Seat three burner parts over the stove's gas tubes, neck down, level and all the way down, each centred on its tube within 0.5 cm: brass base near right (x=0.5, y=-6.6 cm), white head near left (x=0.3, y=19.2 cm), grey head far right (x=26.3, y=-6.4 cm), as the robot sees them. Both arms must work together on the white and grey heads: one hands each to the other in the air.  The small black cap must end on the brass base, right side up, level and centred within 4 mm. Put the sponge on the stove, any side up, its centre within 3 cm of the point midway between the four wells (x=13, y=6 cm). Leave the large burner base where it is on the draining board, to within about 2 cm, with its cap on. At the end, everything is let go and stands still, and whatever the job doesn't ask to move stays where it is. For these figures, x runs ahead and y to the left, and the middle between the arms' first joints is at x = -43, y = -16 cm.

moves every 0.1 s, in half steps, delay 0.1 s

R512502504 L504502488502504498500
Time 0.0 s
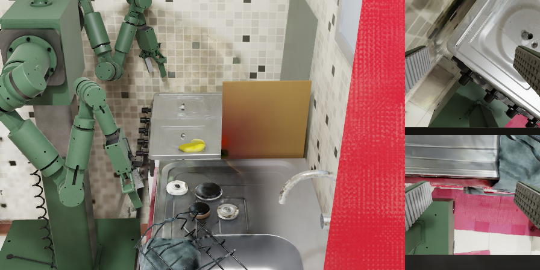C531 R455753585529596500503499400087e408739577 L454754803525597504563487424086e412731764

R524504506 L510502476502508496500
R566512519500502498500e513488470 L527506434506520488500
R603518532e525480466 L544510399512530480500
R617522532498504498500 L546514379514536478500
R625522536 L546516373514540478500e392546506
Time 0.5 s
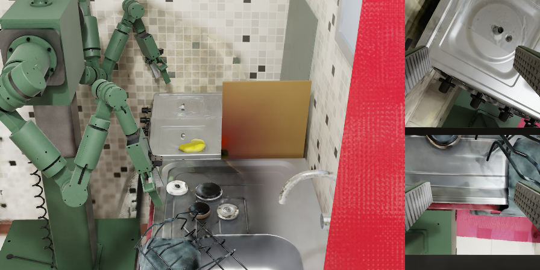C531 R473756591531595500502499400086e412736574 L463755787537593506547487413086e399734755

R627524538500504498500 L544518371514540478500e411552546
R627524538500504496500 L546516375516540478500
R625526538500504498500e556460509 L546516375516540478500
R625526538500504498500e560452511 L548516375516540478500e467524543
R598530526 L548516375512532482500e496512528
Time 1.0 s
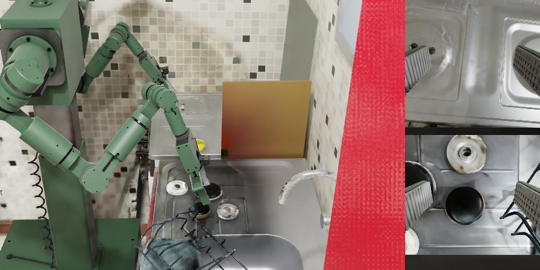C531 R507763602533594499499500400086e425728578 L477759752558582500509494401086e379742760

R570536519500502498500 L550514377510524486500
R534526509 L550514377506514492500
R506516502 L552512377
R502508500 L552512377
L550516379
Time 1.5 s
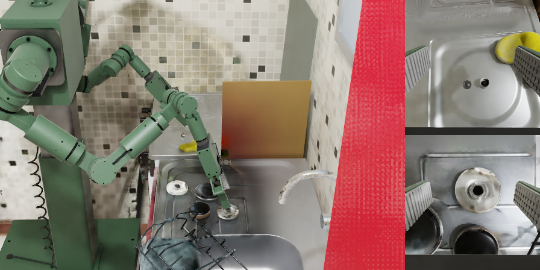C531 R520770606534594499497500400086e430724580 L491763718564577496494500400086e385740757

Re504492486 L538520413e554476483
Re504492484 L525522444e548488505
L514514476
L504506494
hold
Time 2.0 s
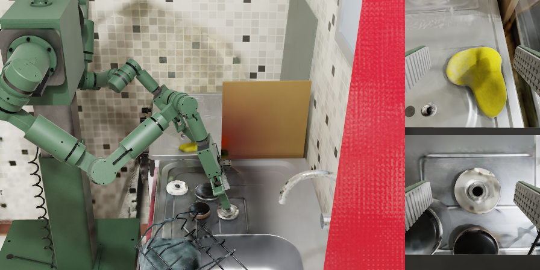C531 R520770606534594499497500400086e430724579 L498768702564577496494500400086e394735752

Le508502508
Le508502508
hold
hold
hold
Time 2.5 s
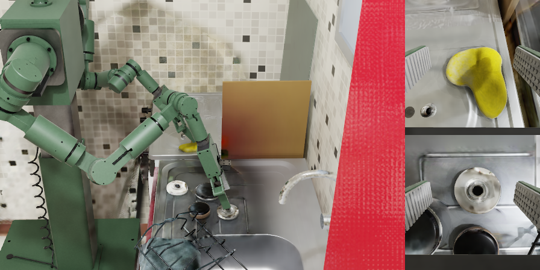C531 R520770606534594499497500400086e430724578 L498768702564576496494500400086e395735752

hold
R500502496 L500502498500496502500
R500504492 L502504496500490504500
R502520492 L504516494500488504500
R502534492 L502530494500488504500e522492500
R498540494 L500536498500494502500e520502514
R498544496 L502538502
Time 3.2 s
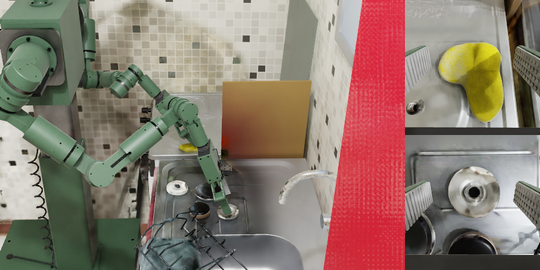C531 R520775604535594499497500400086e429725577 L498773700562578501502500400086e398733751

R498530498 L500528502
R498516500e500498490 L498516502
R500508500e502494490 L498508500
Le510498504
Le510498502
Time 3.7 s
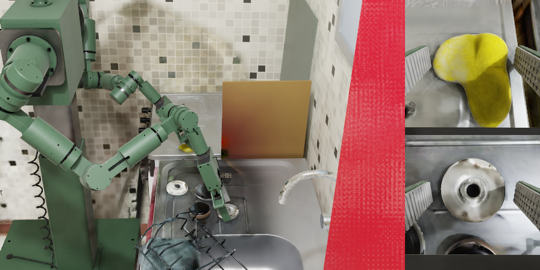C531 R520780604534594499497500400086e427726576 L498778701562578501502500400086e398734753

hold
hold
hold
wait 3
R500500500500500500460 L500500500500500500470
R500500500500500500460 L500500500500500500470
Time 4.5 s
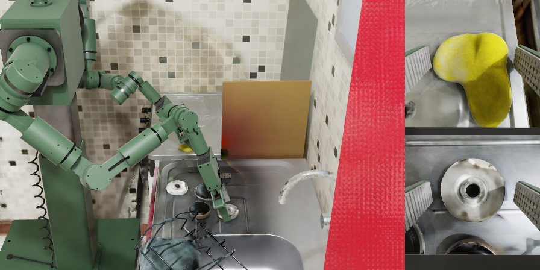C531 R520780604534594499497500400082e427726576 L498778701562578501502500400083e399734754

R500500500500500500469 L502498500500500500477
R500500500500500500489 L500500500500500502488
R500500500500500500489 L496498500500500502488
R500500500500500500489 L498500500500500500488
R500490500 L500496500
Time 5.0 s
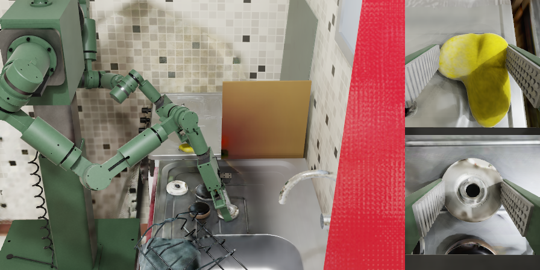C531 R520780604534594499497500400058e427726576 L498777701562579501502500400069e399734753

R500480500 L500490500
R496456512500496500490 L504476510
R490436524500492500490 L508464520
R471444566500478500490 L521472554
R452458601500466500490 L532484587
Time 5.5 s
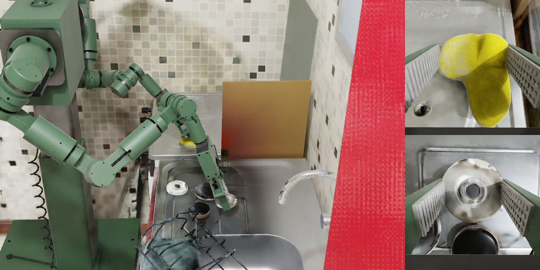C531 R518770608534594501503499400058e430724577 L499771705562579501502500400069e400734755

R444474617502460500490 L536494603e521522564
R440484623502456500490e502500518 L538500607e521520568
R438486623500456500490e508494518 L542500611
R440484621498456498490 L540500609
R440484623500456498490 L538504609
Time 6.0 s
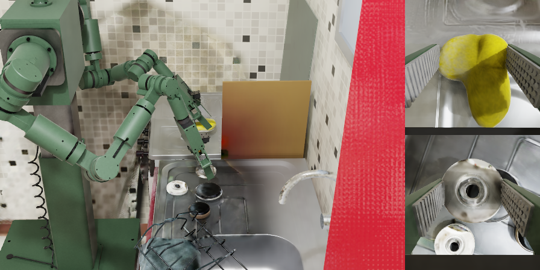C531 R502764640531594514541500409059e432723584 L509770732562579501502499400069e404739770

R438486623502456500490 L538508607
R444486611500462500490e524474526 L529520581
R452488597500466500490e530466519 L519532554
R475492552500480500490 L510528528
R490496522500492500490 L502520510
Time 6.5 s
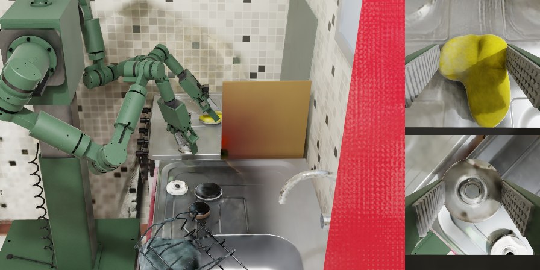C531 R488761668524594524570500429059e436719592 L517775753562578501502499400069e405741783

R498498508 L500510502
R500500502e508492492
Re506492490
hold
hold
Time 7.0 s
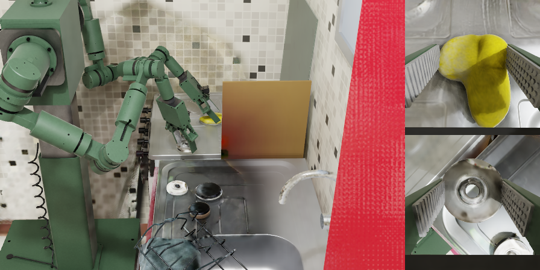C531 R487760670524594525572500431059e437717592 L517776754562579501502500400069e404742784

hold
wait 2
L500500500500500500517
L500500500500500500517
L500500500500500500514
L500500500500500500505
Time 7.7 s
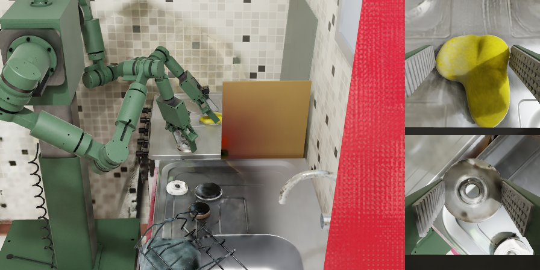C531 R487760670524594525572500431059e437717592 L517776754562579501502500400081e404742784

L500486500
L500472498
L490454476498506494500
L479440458496512490500
L459456421494522482500
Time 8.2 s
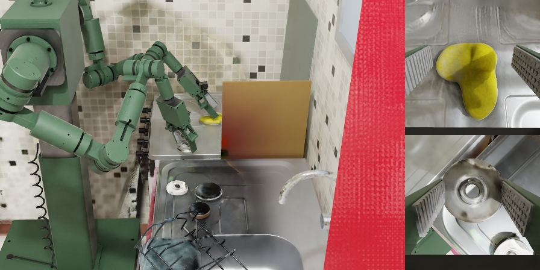C531 R487760670524594525572500431059e437717592 L516769750564577498499499400083e403742783

L446470389490532474500
L432484381488536474500
L432488379490534472500
L432488379490534472500e408518516
L430488379488536474500e412512512
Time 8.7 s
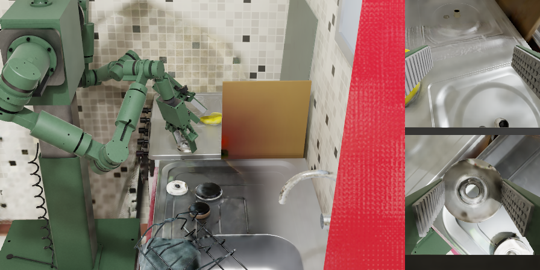C531 R487760670524594525572500431059e437717592 L501760720577557471469494405083e386748788

L432488379488534474500
L432488379490534472500
L434488383490534472500
L436488387490534474500e458500493
L455492419494524482500e464498481
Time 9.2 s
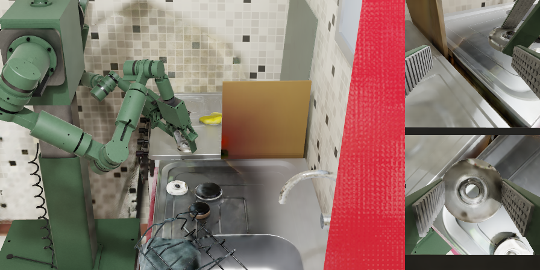C531 R487760670524594525572500431059e437717592 L483755686574531440438497422083e370750793

L473496454494512490500
L488498478498506494500
L496502496
hold
hold
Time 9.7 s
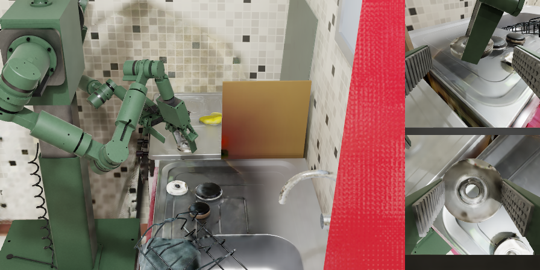C531 R487760670524594525572500431059e437717592 L478754677570524433431500428083e366749790

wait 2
L504502496
L508502492
L520504482
L531506471
L535508467e519496454
L537510467e517494450
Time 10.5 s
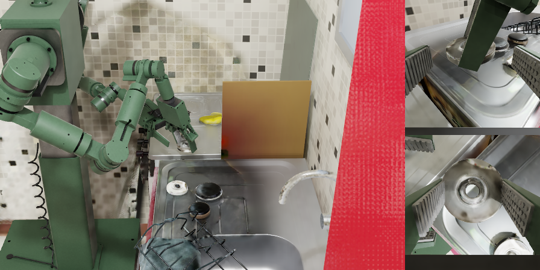C531 R487760670524594525572500431059e437717592 L483756673570524433431501428083e370749785

L530508473
L524506478
L514502488500500500462
L506498496498500500462
L502500498498500500471
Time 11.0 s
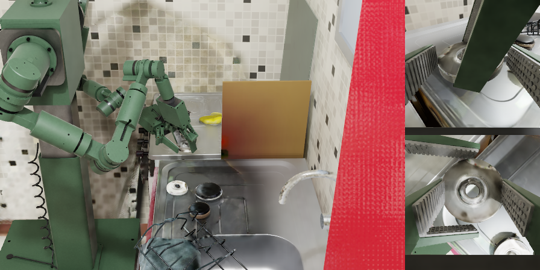C531 R487760670524594525572500430059e437717592 L489758667570524433431501428067e373748778

L500502500500500502489
L500500500500500502489
L500500500500500500489e494498494
Le492498492
hold
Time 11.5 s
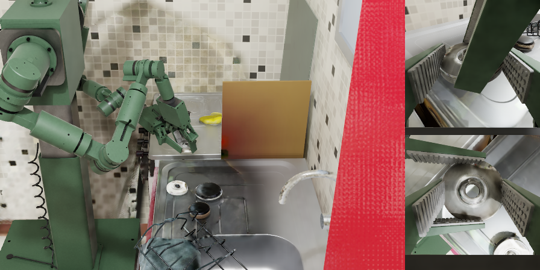C531 R487761670524594524572500430059e437717592 L489758667570524433431500428058e373748777

hold
hold
R500500500500500500517
R500500500500500500517
R500498500500500500514
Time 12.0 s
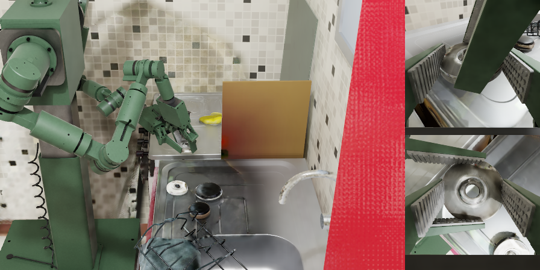C531 R487760670524594525572500431065e437717592 L489758667570524433431500428058e373748777

R500500498500502500505e510486486
R496484494e514480482
R494468488
R487464470500506500500
R481464446500514500500 L500500502e490498492
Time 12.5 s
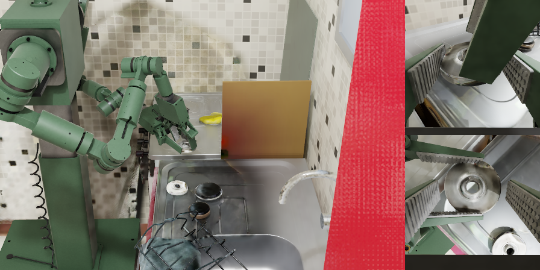C531 R486756668524594524571500430073e438715589 L489758667570524433431500428058e373748777

R482504414500528500512 L511502530500496500490e488500506
R480544390500536500512 L523506558500492500490
R480566388500538500510 L537508585500490500490
R484576390500538502500 L550510605500486500490
R487564426500524502500 L582510611500484500490
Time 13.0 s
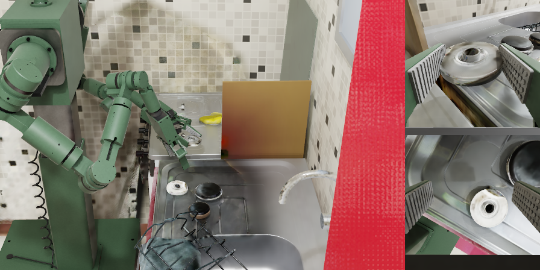C531 R481763642531594516548500412084e429724575 L495759682574524438436500423058e373749783

R491550462500512502500 L608510612500484500490
R494528486e478514492 L624508612500482498490
R496512496e490508500 L630508610500482498490
R496504502 L621506586502484500490
L613502564502488500490
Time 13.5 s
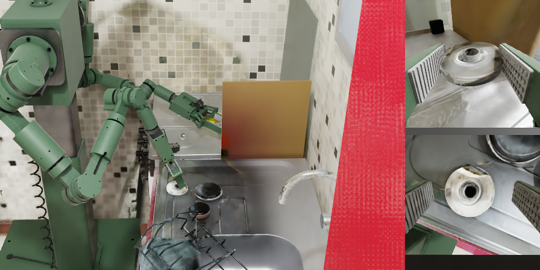C531 R480772634531594513540500408084e420729569 L526763711583524451449500414058e386748790

L599498532500492498490
L590498510500494498490
L564498499
L542496499
L520498500
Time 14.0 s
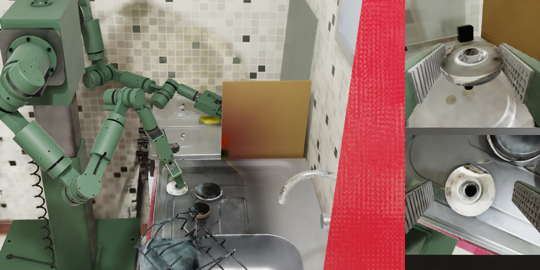C531 R480772634531594513540500408084e420729568 L549763718586524456455500411058e402743786

L504498500e498500488
Le492502488
hold
hold
hold
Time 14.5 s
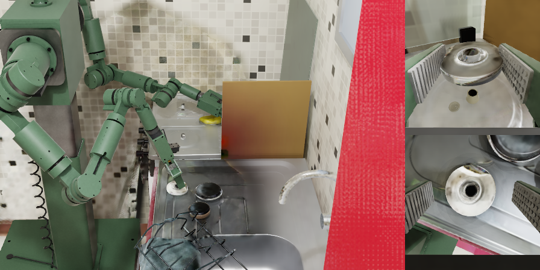C531 R480772634531594514540500408084e420729568 L550763718587524456455500411058e404742784

R500502502 L496504498
R500504504 L496508500
R500516504 L496524502
R500528506 L494536502
R498536502 L496536500
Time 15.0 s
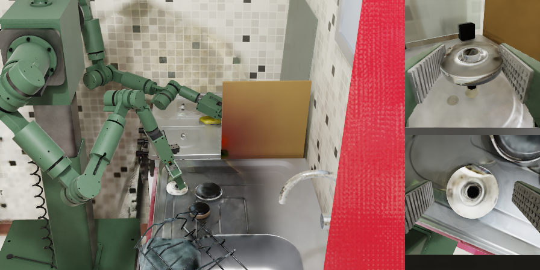C531 R480774635531594514540500408084e419729568 L549766718586524456454500411058e403742783

R498538500 L498530500
R498526498 L500522500
R498514498 L500518500
R500508500 L500518500
L500518500
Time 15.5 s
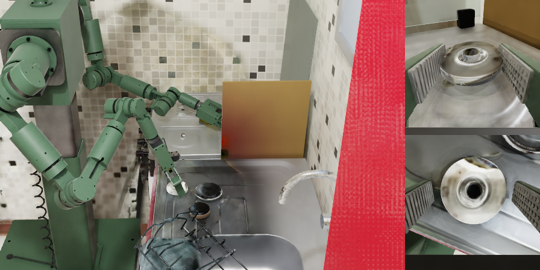C531 R480780636531594514539500408084e416731567 L549773718586524456454500411058e402742781

L500510500
L500506500
hold
hold
hold
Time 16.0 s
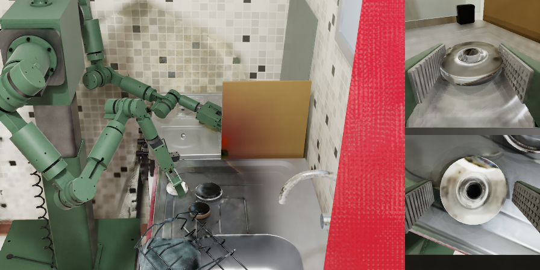C531 R480781636531594514540500408084e416731567 L549775718586524456454500411058e402742779

hold
R500500500500500500470 L500500500500498500519
R500500500500500500470 L500500500500498500519
R500500500500500500478 L500500500500500500516
R500500500500500500488 L500500500500500500505
R500500500500500500488
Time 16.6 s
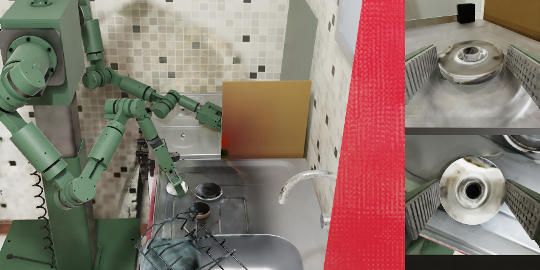C531 R480781636531594514540500408067e416731567 L549775718587524456455500411074e401742779

R500500500500500500488
hold
R500490500 L500492500
R500480500 L500482500
R504452514500496498490 L484460496
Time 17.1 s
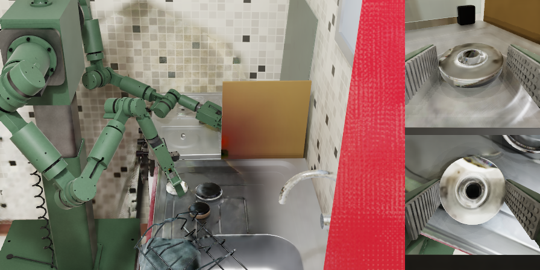C531 R480779635531594513540500408067e418730568 L549774718587524456455500411074e400742779

R506430526500492498490 L470442489500502500500
R517434570500478500490 L420448473500508500500
R526444608500466500490 L377458460500512500500
R528454623502462500490 L353472445498514500510
R528466625502460500490 L347478437498514500510
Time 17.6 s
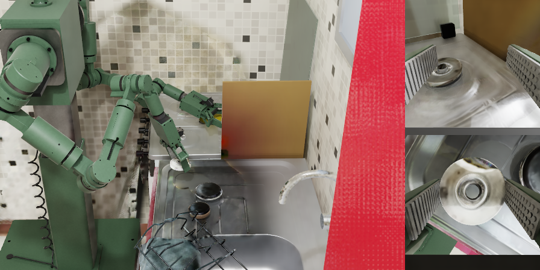C531 R483765653527594519557500418067e430723579 L529761711584523451449500414075e388747787

R520478590500472500490 L343482425500516502509
R513484556500484500490 L343480417500518502500
R506492526500492500490 L351480419498518500500
R502496506 L359482422498516500500
Re508490488 L405490434500512502500
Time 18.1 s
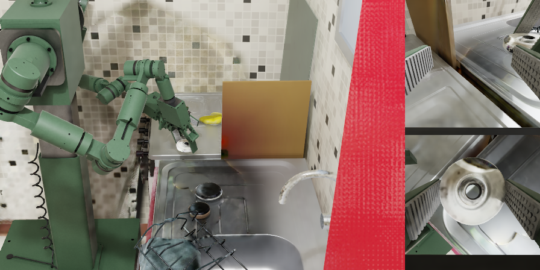C531 R487761670523594524572501430067e438715591 L488755690575523438436500423083e363749788

Re508488486 L451494449500510502500
L481496462500506500500
L497498468500504500500e502498476
L500498480
L502498492
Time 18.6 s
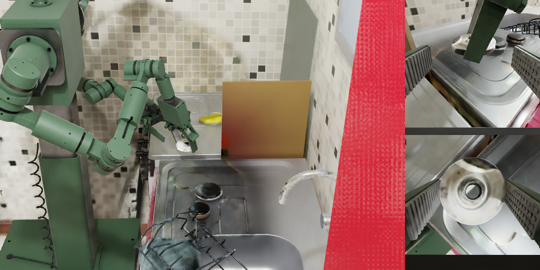C531 R487760670523594524572500430067e439714590 L478754678570524433431500427083e358748783

L500500496
hold
hold
hold
L504500496
L508500492
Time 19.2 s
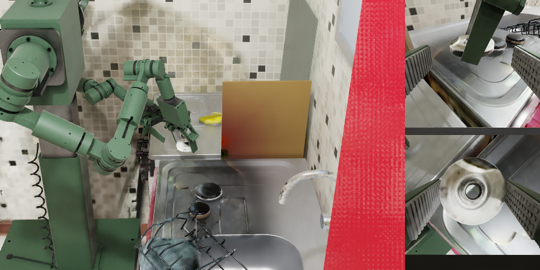C531 R487760670523594524572500430067e440714590 L478754677570524433431500427083e359748782

L520504480
L531506471
L537508467
L539510465
L533508471
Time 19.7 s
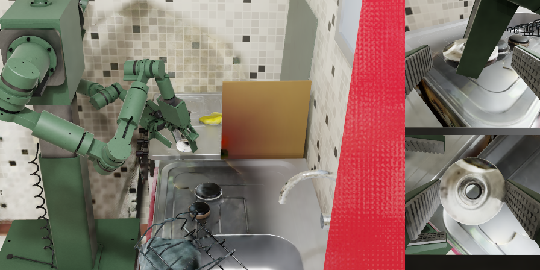C531 R487760670523594524572500430067e440714590 L485756670570524433431500427083e364747776

L526506476
L514504486500500500471
L504500496500500500471
L502498500500500500477
L500498500500500500486
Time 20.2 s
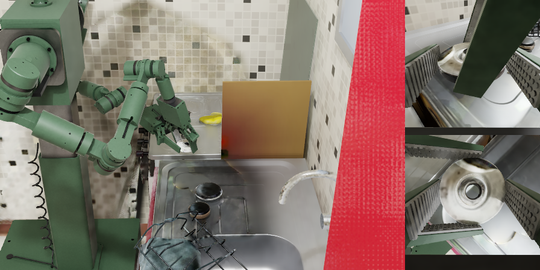C531 R487760670523594524571500430067e440714589 L489757667570524433431500427069e368747771

L500500500500500500486
L500500500498500500486
R498500502500500500514
R498500502500500500512
R500500500500500500510
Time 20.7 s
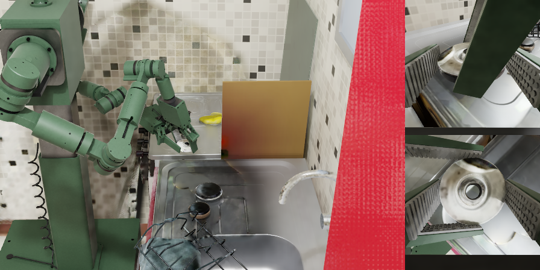C531 R487760670523594524571500430071e440714589 L489757667570524433431500427068e368747772

hold
R496484496
R492468492
R492456474500512498500
R493450456500526498500 L500500504
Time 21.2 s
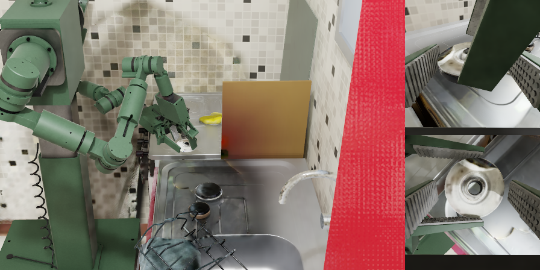C531 R486756668524594523570500429077e440713589 L489757666570523433431499427068e367747772

R505476434500550496508 L497502538500494500490
R517504420500570496508 L497504570502488500490
R517520416500574496507e470540507 L494508604502482500490
R518524414498574496500e470540515 L494508630500478500490
R515526416498576498500 L492510638500476502490
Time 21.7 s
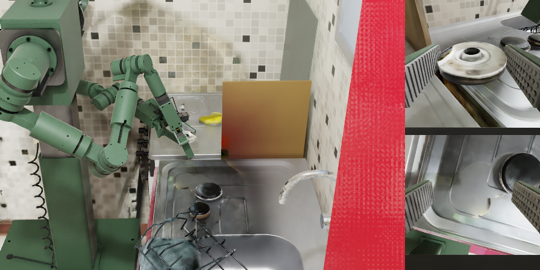C531 R489754648536593505520498402083e437718589 L489757685577523441439500420068e357746776

R517526416500576496500 L494508638500476500490
R517526416500576496500 L494508638500476500490
R516526414498576496500 L492510638500476502490
R516526414498576496500 L492510638500476500490
R516526414498576498500 L492510638502476500490
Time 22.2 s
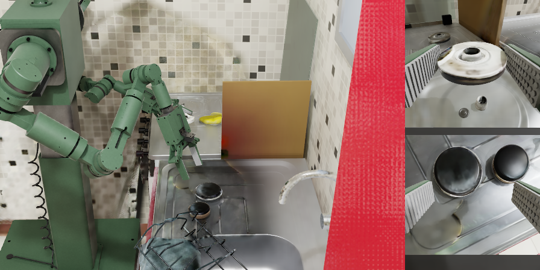C531 R494760625533592478448498414084e433722591 L487759723589523460459500409068e338741781

R515528416498576498500 L492510640502476502490
R517530418498574496500 L492506638500476500490
R513534440500554496500 L494508638500476500490
R507536460500534498500 L494510640500476502490
R502524480500516500500 L494506630500478500490
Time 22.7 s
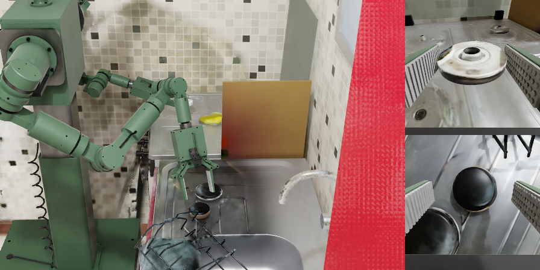C531 R498769605517591462408500460084e433722594 L486761761595524482481500402068e327735782

R500512496 L494504618502480500490
R500506500e494506508 L495504574502488500490
L497502532500494500490
L500502512
hold
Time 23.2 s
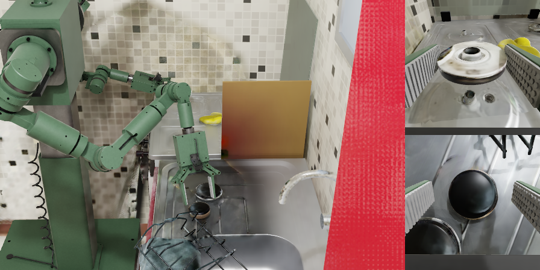C531 R498771604515591461407500464084e432723595 L485762781597524494493500400068e324733782

hold
hold
R500502500 L498504502
R500504500 L498508502
R498516500 L496526502
R498528500 L496540502
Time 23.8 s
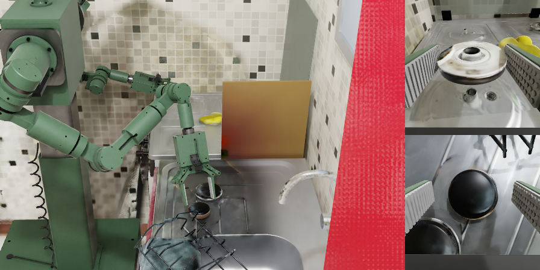C531 R498772604515591461407500464084e432723595 L484764782597524494494500400068e324733781

R500534498 L498538502
R500538498 L500532502
R498526500 L500524500
R498512500 L500518500
R500506500 L500518500
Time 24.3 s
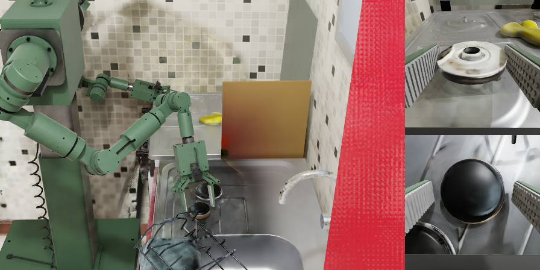C531 R498780604515591461407500464084e430725594 L484772782597524494494500400068e326733778

L500518500
L500512500
L500506500
hold
hold
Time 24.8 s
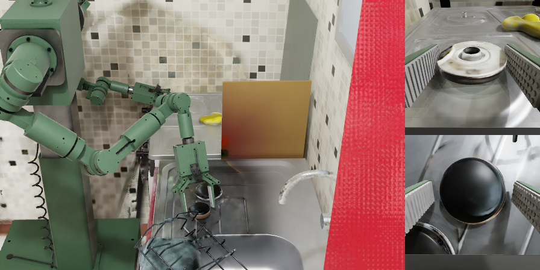C531 R498780604515591461407500464084e429725594 L484775782597524494494500400068e327733777

hold
hold
R500500500500500500471 L500500500500500500514
R500500500500500500471 L500500500500500500512
R500500500500500500478 L500500500500500500510
R500500500500500500490
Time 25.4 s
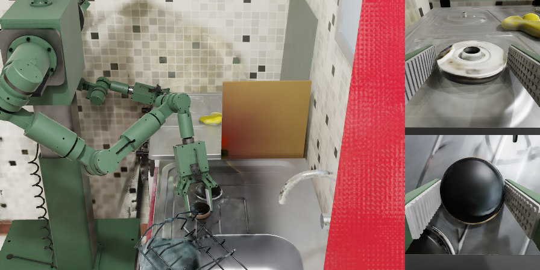C531 R498780604515591461407500464065e429725594 L484775782597524494494500400077e327733777

R500500500500500500490
R500500500500500500490
hold
R500490500 L500490500
R500480500 L500480500
R500456512500492500490 L494452500
R498436524500486500490 L486428502
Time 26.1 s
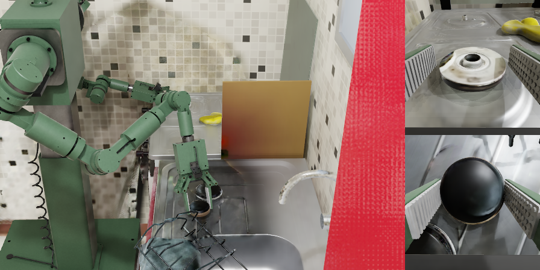C531 R497777604515591461407500463065e430725594 L484771782597524494494500400078e325733778

R491452568500460500490 L476434502500500500507
R482474606500436500490 L470450499500500500507
R476492624500428500490 L478476500500500500506
R476500630500424500490 L488494500
R474504630500424500490 L494498500
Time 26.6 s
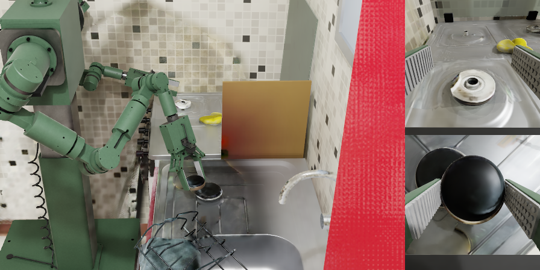C531 R494769628532591473437499423065e429725598 L478759782597524494494500400083e318729782

R474504630502424500490
R472502630502422500490
R472502628500422500490e496502512
R474502628500424500490e502496518
R472502630500424500490
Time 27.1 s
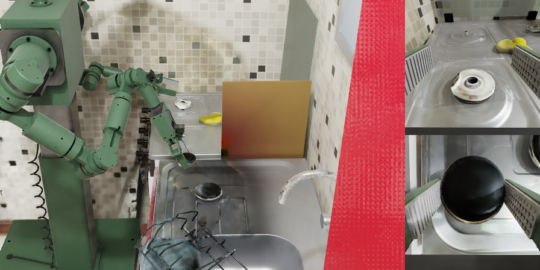C531 R486770664542591503507500400065e428726600 L478759782597524494494500400083e318728781

R474502628500424500490
R474502628500424500490
R478500610500434498490
R482500594500444498490
R489500554500468500490
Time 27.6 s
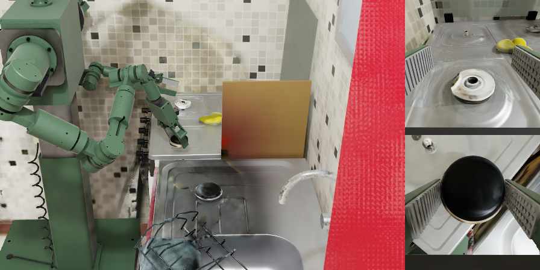C531 R479770697530591529569500427065e432720605 L478759782597524494494500400083e318728781

R498498518500490500490
R500498504
hold
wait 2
R502500506
R504502512
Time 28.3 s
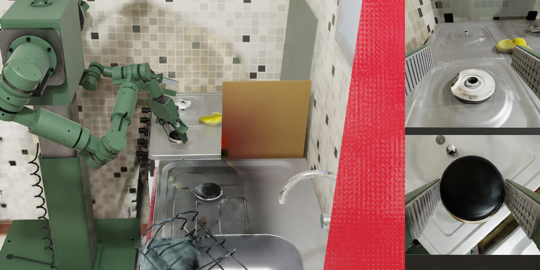C531 R478770702527591532575500434065e434718608 L478759782597524494494500400083e318728781

R507504530
R513506546
R515506556
R515506558
R511504548
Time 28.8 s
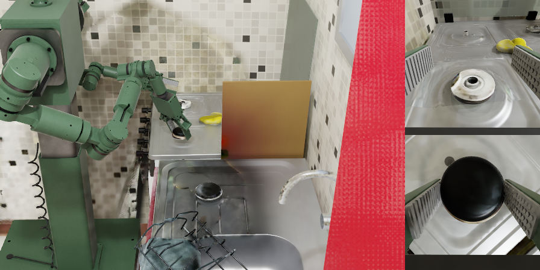C531 R481772712527591532575500434065e434714616 L478759782597524494494500400083e318728781

R509504536
R506506520
R502506506
R500512500
R498518500
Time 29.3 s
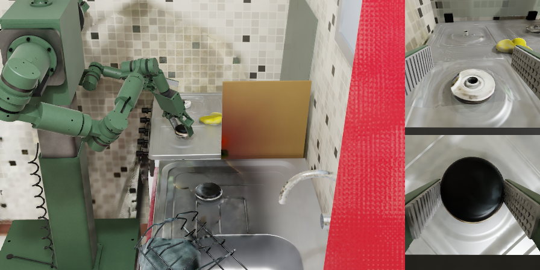C531 R483774719528591532575500434065e433711623 L478759782597524494494500400083e318728781

R500520500
R500518500e504498496
R500512500e506494494
R502506498
hold
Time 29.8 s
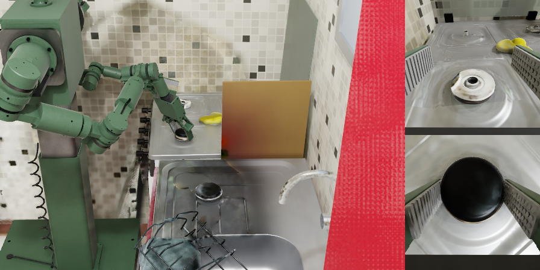C531 R483778719527591532576500435065e433711622 L478759782597524494494500400083e318728781

hold
hold
hold
R500500500500500500516
R500500500500500500516
R500500500500500500514
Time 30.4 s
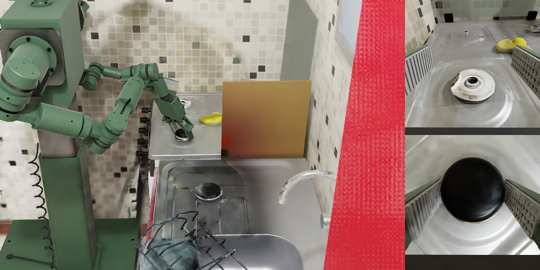C531 R483778719528591532576500434070e433711622 L478759782597524494494500400083e318728781

R500500500500500500505
R500486500
R498472500
R494440496
R490412490
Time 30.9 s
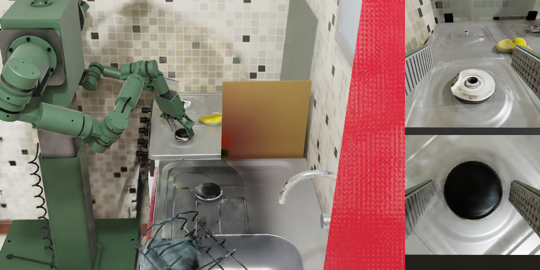C531 R482773718527591531575500434079e434710622 L478759782597524494494500400083e318728781

R490416488500500500507
R488430486500500500507
R492460490502500500506
R498484496e492510506
R500496498e490510510
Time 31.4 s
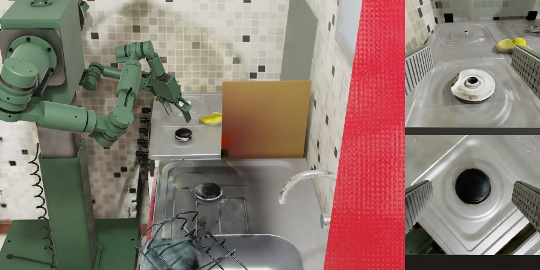C531 R480757715527591532575500434084e438705621 L478759782597524494494500400083e318728781

R498500502
hold
hold
hold
hold
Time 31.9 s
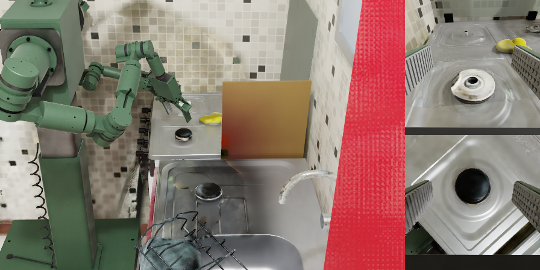C531 R480756715527591532575500434084e437707621 L478759782597524494494500400083e318728781

hold
hold
hold
hold
hold
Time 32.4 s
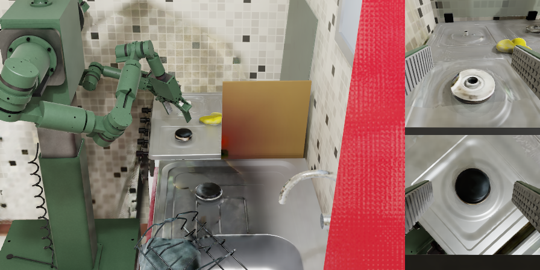C531 R480756715527591532575500434084e437707621 L478759782597524494494500400083e318728781

hold
hold
hold
hold
hold
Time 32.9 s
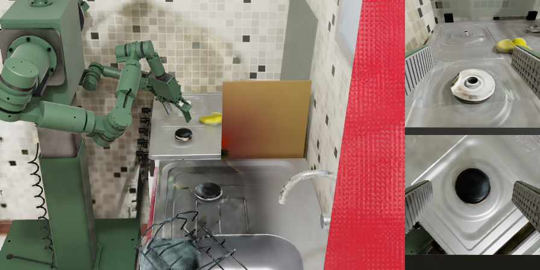C531 R480756715527591532575500434084e437707621 L478759782597524494494500400083e318728781

done
